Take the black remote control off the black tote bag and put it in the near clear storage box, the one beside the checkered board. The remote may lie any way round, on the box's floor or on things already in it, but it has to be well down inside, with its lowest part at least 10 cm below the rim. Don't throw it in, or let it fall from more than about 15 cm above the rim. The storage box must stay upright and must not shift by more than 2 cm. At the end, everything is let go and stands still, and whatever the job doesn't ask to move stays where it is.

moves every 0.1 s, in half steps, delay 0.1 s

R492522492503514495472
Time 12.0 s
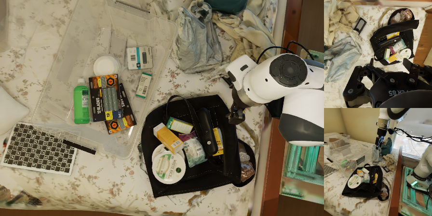C585 R552729275489599494483492402087e675638259

R485544486506528491472
R474566478511540486476
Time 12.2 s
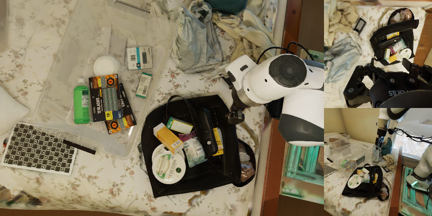C585 R552730274490599494481492402079e674638259

R468578476514546483486
R464584479517550481500
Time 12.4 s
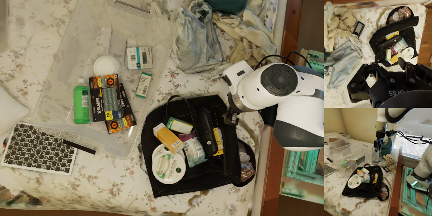C585 R551735272494600497471495404062e670638259

R459582482514554483500
R454578485514554483500
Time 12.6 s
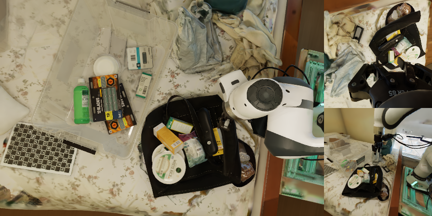C585 R550741269498600501459500409060e664637259

R452576485514554483500
R452578485514554483500
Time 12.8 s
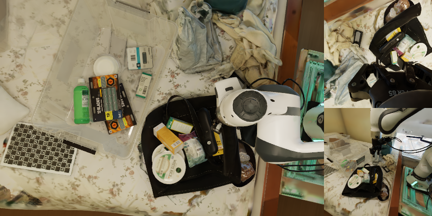C585 R548747267503600504448505415060e657638259

R454578485514554483500
R458580484515554481500
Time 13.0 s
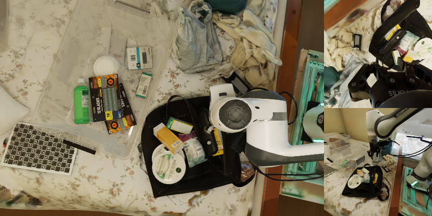C585 R545753266508599507437510423060e650638260

R463580483515554481500
R469580483515554479500
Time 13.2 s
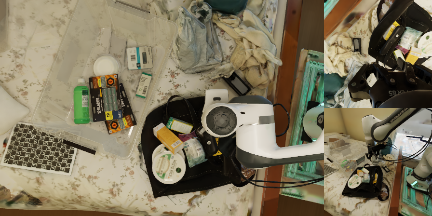C585 R543760264513599508428515432060e642640261

R471582481515554479500
R478556489510538484500
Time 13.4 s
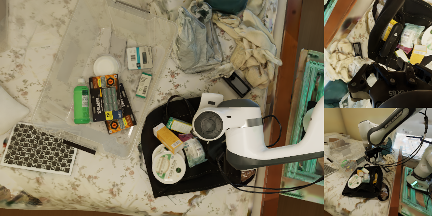C585 R542766263518598509420520443060e635643262

R481552492510536484500
R486544497511534486500
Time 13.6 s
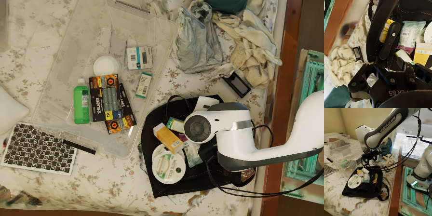C585 R541772261523597509416524452060e628645262

R490542498511534486500
R492530500509524488500
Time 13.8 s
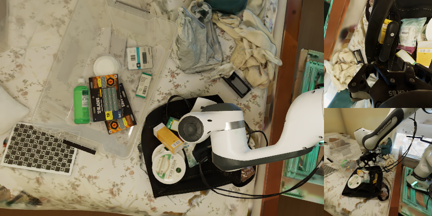C585 R540776260526596508413527459060e624648263

R496526501509520490500
R499522504509520490500
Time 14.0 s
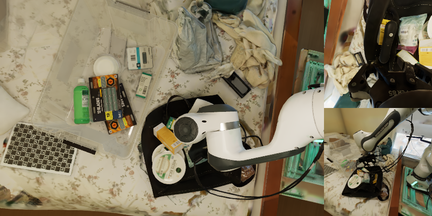C585 R540779260529595508411530465060e621649263

R501518504508518492500
R501516504508516492500
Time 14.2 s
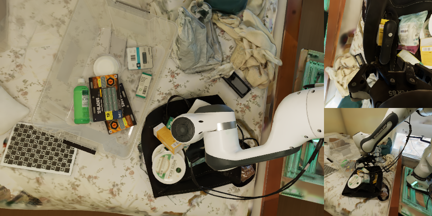C585 R540781260531595508411532469060e619651263

R501514504506516493500
R502514502506516493500
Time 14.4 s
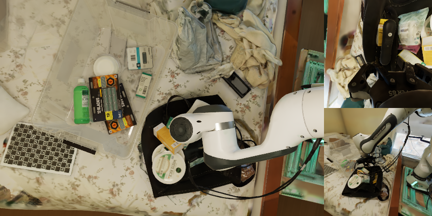C585 R540782260532594508410533472060e618652263

R502514502506514493500
R502512500506514493500
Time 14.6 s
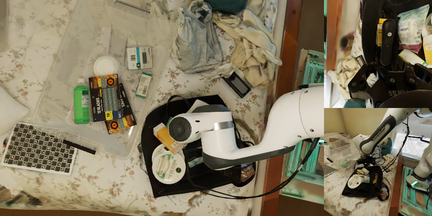C585 R541784260533594508409534475060e617652263

R500506500504510493500
R500500500503508495500
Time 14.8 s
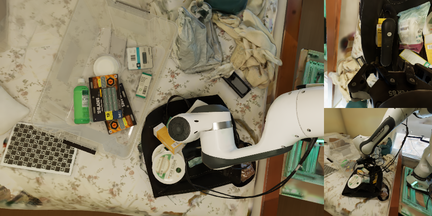C585 R541785260534594508409535478060e616653263

R498496500503506495500
R500494500503504497500
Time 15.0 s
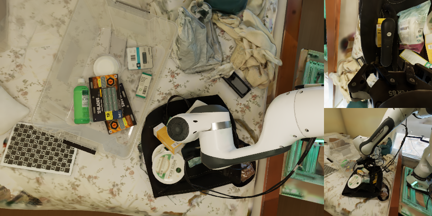C585 R541786260535593508409536479060e615653263

R500494500
R500494500
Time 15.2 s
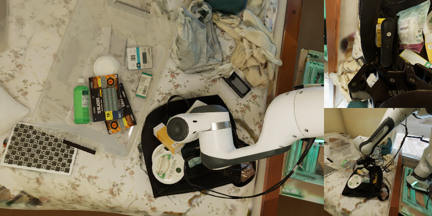C585 R541786260535593508409536479060e615653263

R500496502
hold
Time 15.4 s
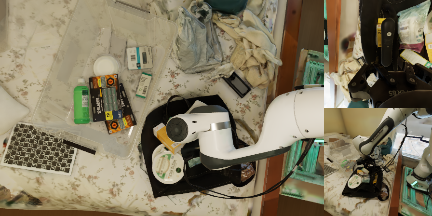C585 R541785260536593508409537480060e615654263

hold
hold
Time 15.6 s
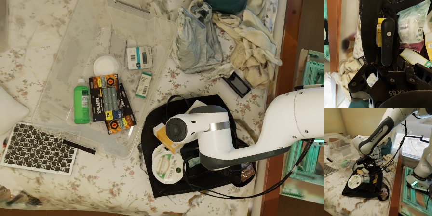C585 R541785261536593508409537481060e615654263

hold
hold
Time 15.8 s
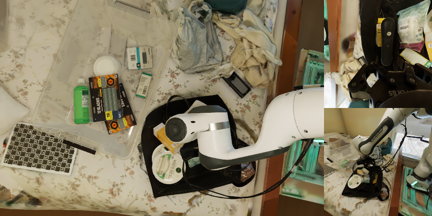C585 R541785261537593508409537481060e615654263

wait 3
R505514497
R507530495
R513552495
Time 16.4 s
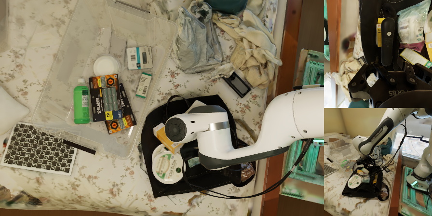C585 R541785261537593508409538481060e614654263

R515568495
R513558497
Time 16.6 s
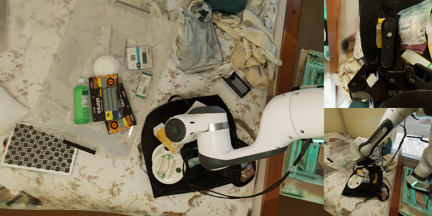C585 R542788260538592508410539481060e613655263

R515554499
R512546503
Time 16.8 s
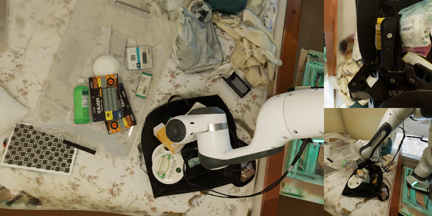C585 R543793260538592508410539481060e611657263

R512542503
R509530504
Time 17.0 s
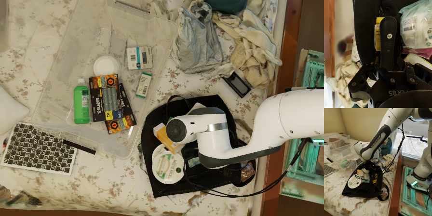C585 R544796260539592507410539481060e610658263

R509526504
R509524504
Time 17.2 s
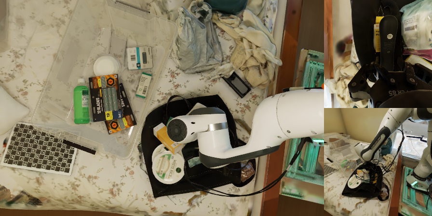C585 R544798260539592507410539481060e609658263

R509524504
R509524504
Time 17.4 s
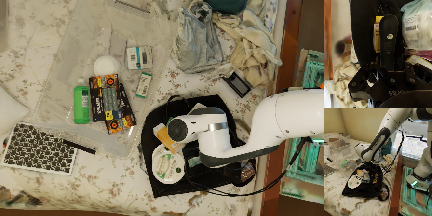C585 R545800260539592507410539481060e609659263

R507520504
R507520506
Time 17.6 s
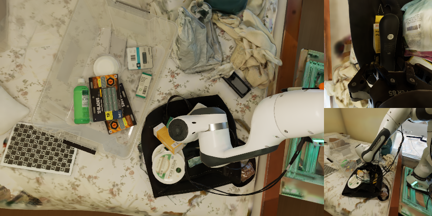C585 R545801260539592507410539481060e608659263

R509520506
R509518506
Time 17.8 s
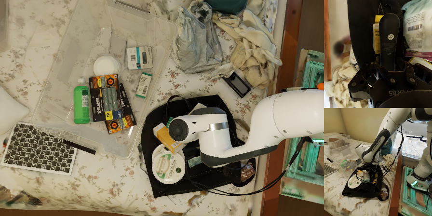C585 R546802260539592507410539481060e608659263

R507514506
R505510505
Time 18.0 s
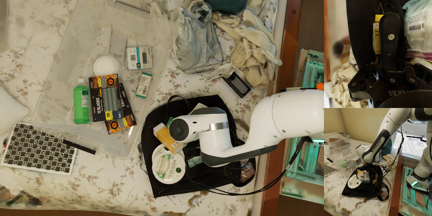C585 R546803260539592507410539481060e608660263

R503506505501498504460
R503506505501498504460
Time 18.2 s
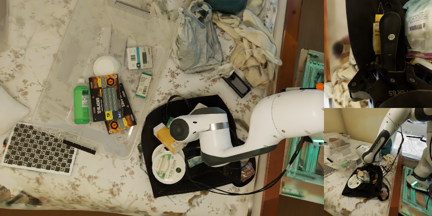C585 R546803260539592507410539481058e608660263

R503504505501498504460
R501502504501498504460
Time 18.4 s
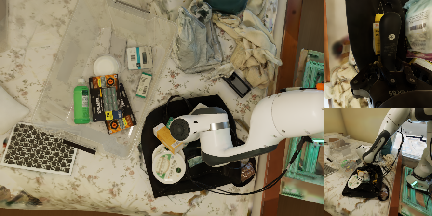C585 R546804260538592507410539481046e608660263

R501502504501498504460
R499502504502498502460
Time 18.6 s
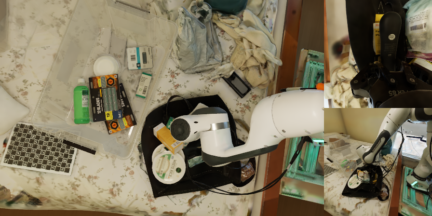C585 R546804260538592507410539481046e608660263

R499502504
R499502504
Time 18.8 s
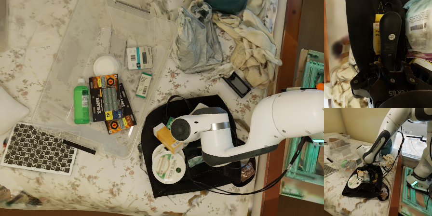C585 R546804260538592507410538481046e608659263

R499502504
R499502504
R499502504
R499502504
R499502504
R499502504
R499502504
R499502504
R499502504
R499502504
R499482504
R499464504
R499430504
R499398504
R499362506501512506490
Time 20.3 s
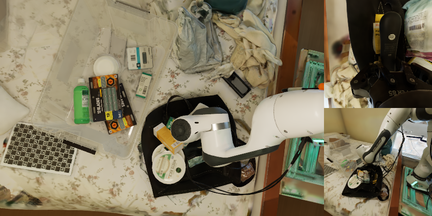C585 R546801260537593507409537481046e609658263

R498340508501524513490
R487332513500536516490
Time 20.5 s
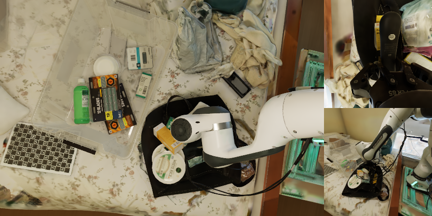C585 R543793261534594508408535483046e613655262

R480332518498544518490
R461346528496546520490
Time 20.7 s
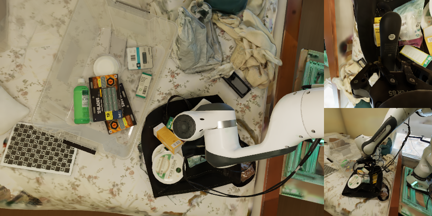C585 R541782262530595507405530492046e620650262

R445362535496548520490
R427378541496548520490
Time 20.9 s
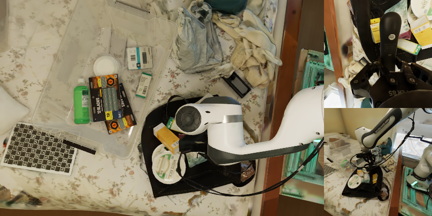C585 R537771265524597504403523503046e625647262

R415388542496548518490
R402398543494548517490
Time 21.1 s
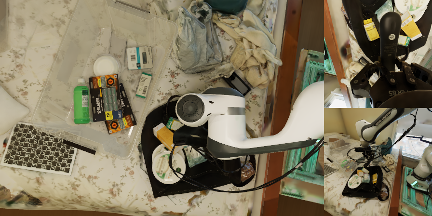C585 R531763269517598503402517515046e628645263

R393404545494548517490
R396422542495542515490
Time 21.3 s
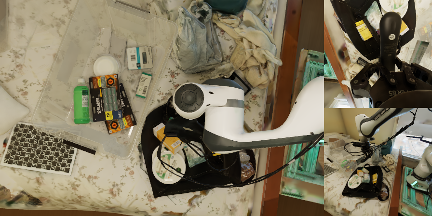C585 R524756274511599502404510526046e628645264

R401442537493538513490
R407458532493534511490
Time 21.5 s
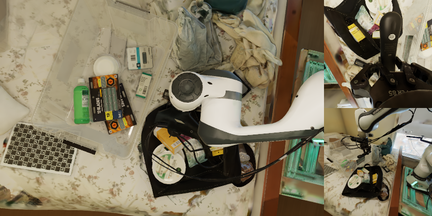C585 R517749278505600501407504536046e627646265

R432476517492524506490
R428480520492524506490
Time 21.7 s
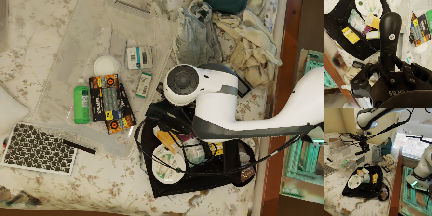C585 R511746281501600501410501544046e625647266

R421480523492526508490
R409476531493528513490
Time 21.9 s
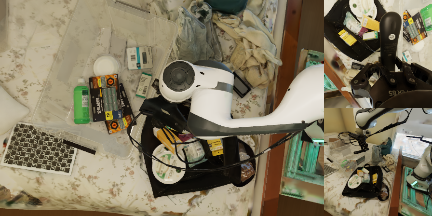C585 R507746283499600501413499549046e623649266

R425482524491522510490
R420486525491522510490
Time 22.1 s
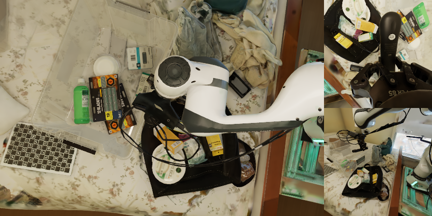C585 R502744286496600502416496554046e620650267

R414490528493524513490
R402490535493528515490
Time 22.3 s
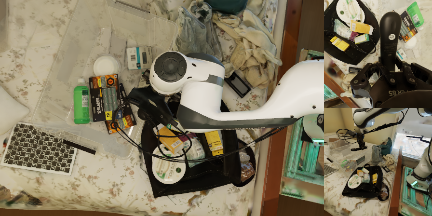C585 R497743288494600502419494559046e618652267

R420492525493522511490
R418496526493522511490
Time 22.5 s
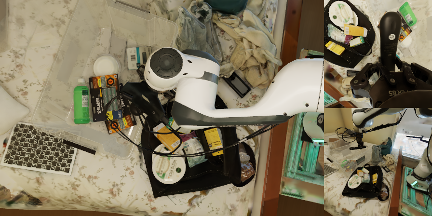C585 R492743291490599503423491564046e615654268

R411498529493524513490
R400498535493528515490
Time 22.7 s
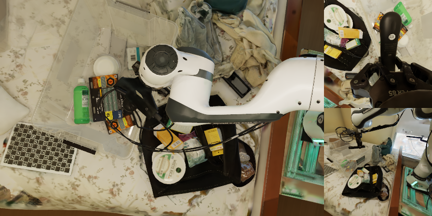C585 R487743293488599504427488568046e612656269

R419498525493520513490
R418514526493520511490
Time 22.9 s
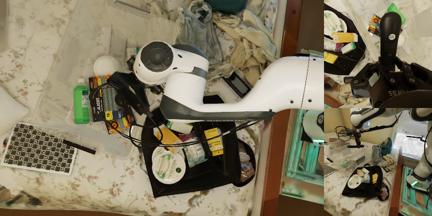C585 R482743296484599505432486572046e609659269

R416526526493520511490
R409534531493522513490
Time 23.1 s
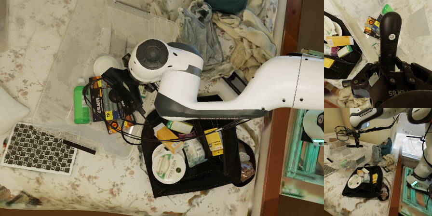C585 R478744299482598506436484575046e606662270

R416556528492516508490
R427572524493510503490
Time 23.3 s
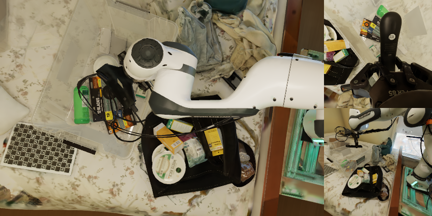C585 R473747301480598507440482578046e602666271

R436584520492506500490
R450590511492504498490
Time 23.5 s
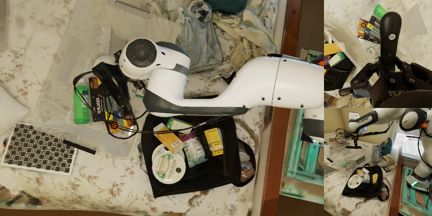C585 R469753303480598507442482580046e598672272

R462592506492502498490
R471590502492502498490
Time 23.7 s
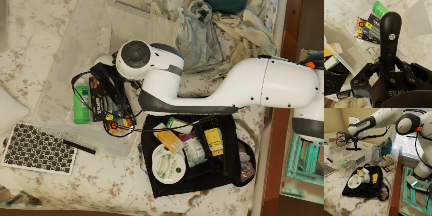C585 R467760304482598507442483580046e595677273

R478560499492502500490
R482560498492502500490
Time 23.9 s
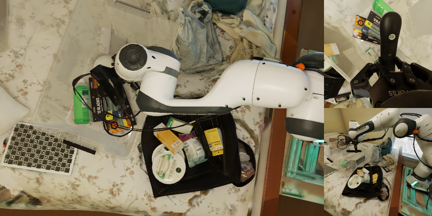C585 R466768304483598507442484580046e592681273

R484564496492502500490
R486576497490502500490
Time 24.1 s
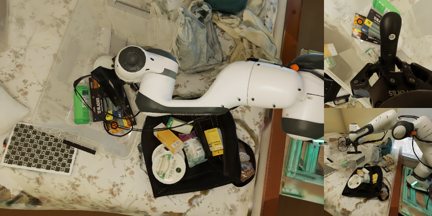C585 R465773304483598507442484580046e591684273

R488560497492502500490
R488566497492502500490
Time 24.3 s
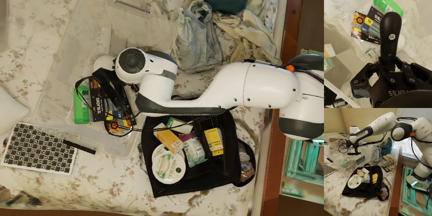C585 R466778304484599507442485580046e590686274

R488570497492502498490
R486578497492502498490
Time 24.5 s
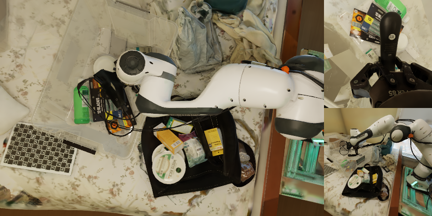C585 R466784304485599507442486580046e589689274

R486560499492502500490
R484558498492502500490
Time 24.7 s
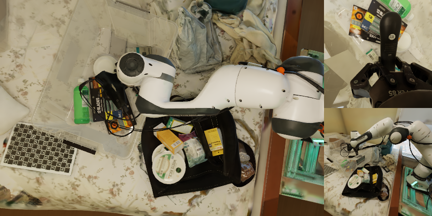C585 R466789304486599507442487580046e588692274

R484552498492502500490
R484546498492502500490
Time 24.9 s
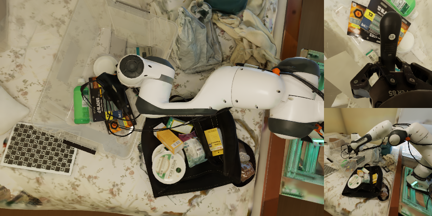C585 R466794304487599506442487580046e587695274

R486542499492502500490
R486532499491502502490
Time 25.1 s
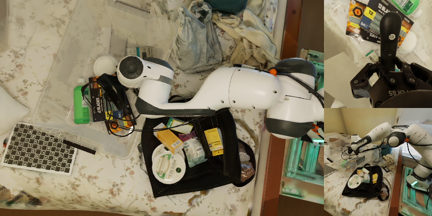C585 R466798304488599506442488580046e586698274

R486526499491502502490
R486520499491502502490
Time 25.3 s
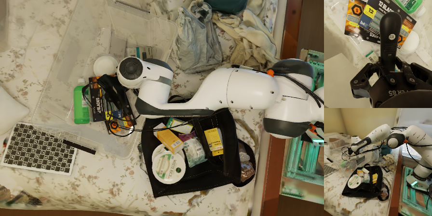C585 R466801304488599506442488580046e586700274

R488518499491502502490
R488518497491502502490
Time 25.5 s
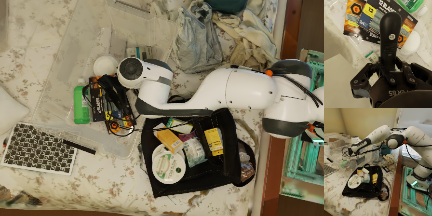C585 R466803304488599506442488580046e585702275

R488518497491502502490
R488518497492502500490
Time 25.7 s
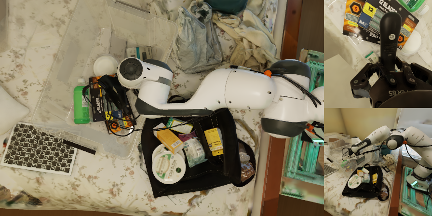C585 R466804304488599506442488580046e585703275

R488514497491502502490
R490510498491502502490
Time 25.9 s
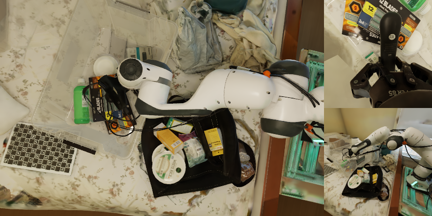C585 R466805304488599506442488580046e585704275

R490504498491502502490
R490500498491502502490
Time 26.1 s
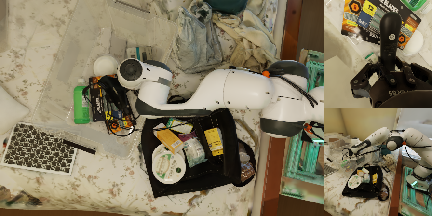C585 R466806304488599506442488580046e585705275

R490498498491502502490
R490498498491502502490
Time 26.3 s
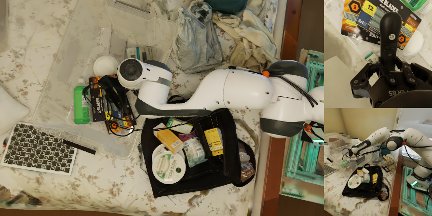C585 R466806304488599506442488581046e585705275

R494500499494500501490
hold
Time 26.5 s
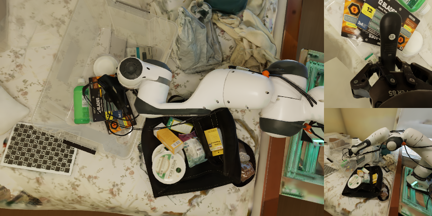C585 R465806304487599504443489581046e585705275

R501502496
R501500494
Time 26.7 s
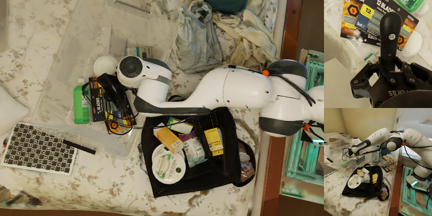C585 R464806305487599504443490582046e585706275

R501498494
R503498497
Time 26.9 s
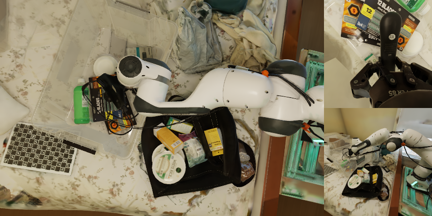C585 R464806304487599503443490581046e585707276

hold
hold
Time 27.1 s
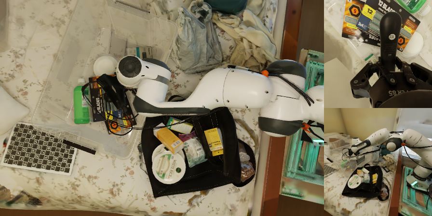C585 R464806304488599503442490581046e584707276

hold
R502500500500500500514
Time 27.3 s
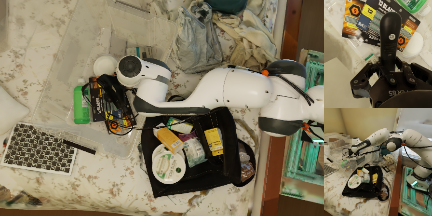C585 R464806304488599503442491581046e585707276

R502500498500500500511
R502500498500500500511
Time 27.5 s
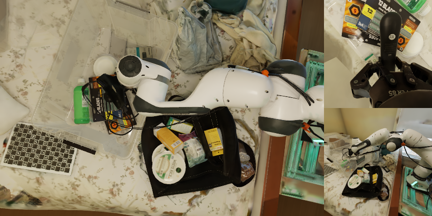C585 R464806304488599503442491581049e585707276

R502500498500500500505
hold
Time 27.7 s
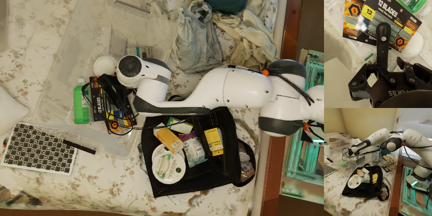C585 R464806304488599503442491581057e585707276

hold
hold
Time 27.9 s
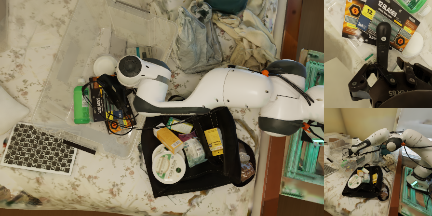C585 R464806304488599503442491581057e585707276

hold
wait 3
R502476500500500500510
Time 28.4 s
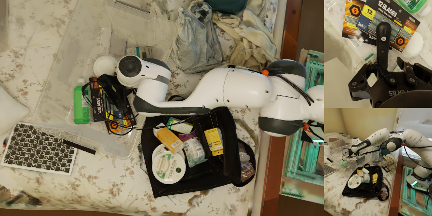C585 R464806304488599503442491581057e585707276

R502454500500500500510
R502418500500500500507
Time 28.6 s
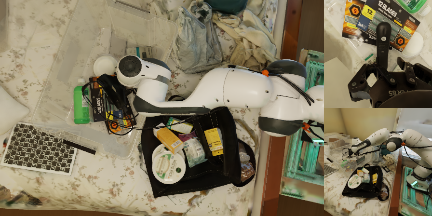C585 R464806304487599503442490581063e585706276

R506394499
R511370498500500498500
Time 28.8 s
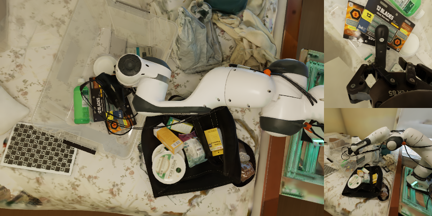C585 R463800304486599503442490581067e585704276

R515358497
R517352498500500498520
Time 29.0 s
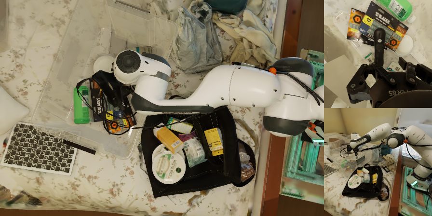C585 R462791304485599502442489581067e586699275

R518352500500502498520
R522356501503502497517
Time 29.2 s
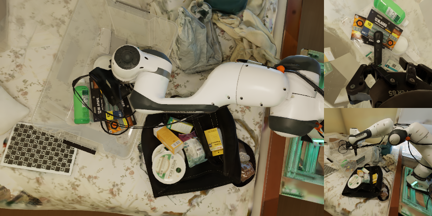C585 R462779304484599502442489581074e588693275

R525360499503502497508
R538366494
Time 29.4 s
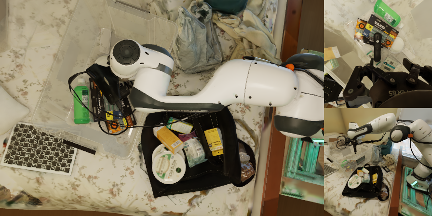C585 R463767303484599502442489581087e590688275

R552372489
R570390483505502497500
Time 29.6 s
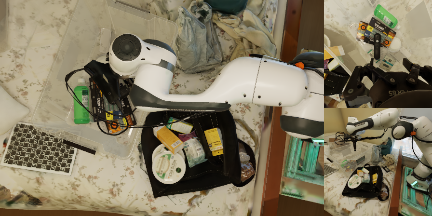C585 R464757303483599502442489581087e592682274

R583406480
R571442487
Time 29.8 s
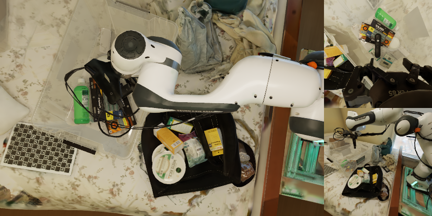C585 R467748301483599502442489581087e596676273

R554470496
R534494506
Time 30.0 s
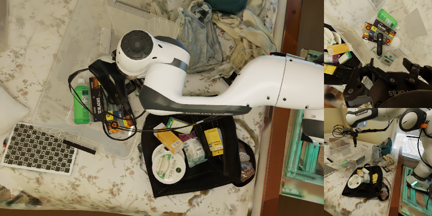C585 R472742299483599501442489580087e600670271

R518506512
R507508514506504499500
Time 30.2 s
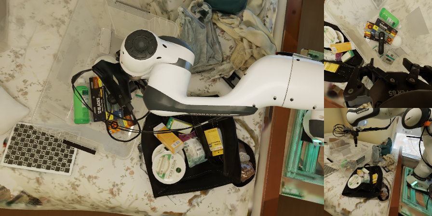C585 R474741298485599501441490581087e602667271

R501504515506502501500
R500500510
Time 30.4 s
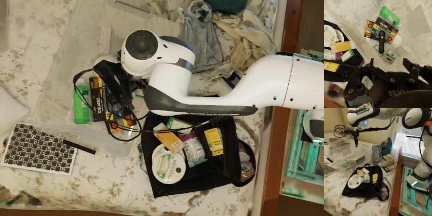C585 R475743299485599501442490581087e602667271

R499496506
R499494504
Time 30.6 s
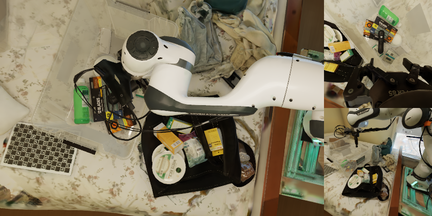C585 R475743300485599502442489581087e602667270

R500494502
hold
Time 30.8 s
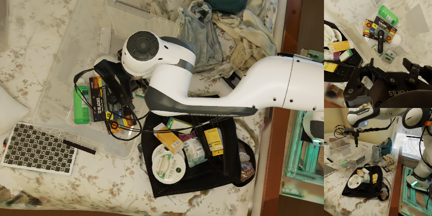C585 R475743300484599503442488581087e602666270

hold
hold
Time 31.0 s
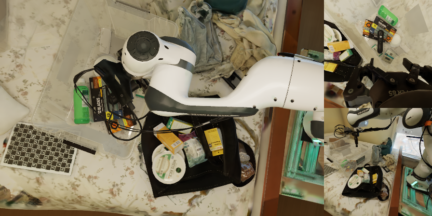C585 R475742300484599503442488580087e602666270

hold
hold
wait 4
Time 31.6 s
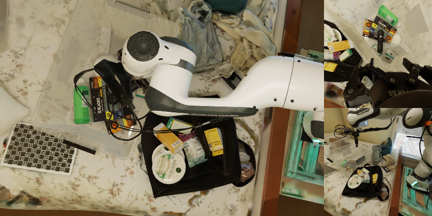C585 R475742300484599503442488581087e602666270

hold
hold
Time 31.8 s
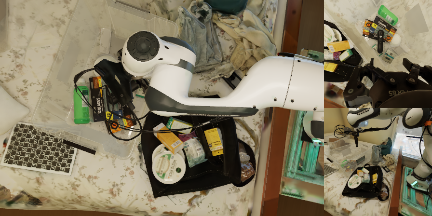C585 R475742300484599503442488581087e602666270

hold
hold
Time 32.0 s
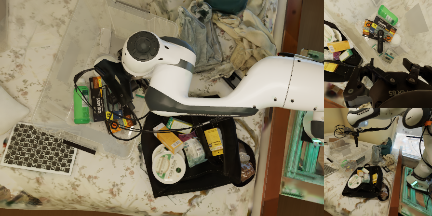C585 R475742300484599503442488581087e602666270

hold
hold
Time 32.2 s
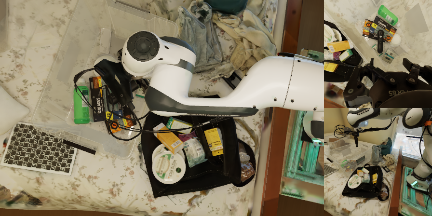C585 R475742300484599503442488581087e602666270

hold
hold
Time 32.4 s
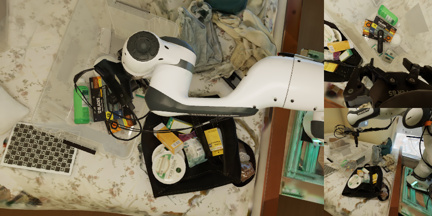C585 R475742300484599503442488581087e602666270

done
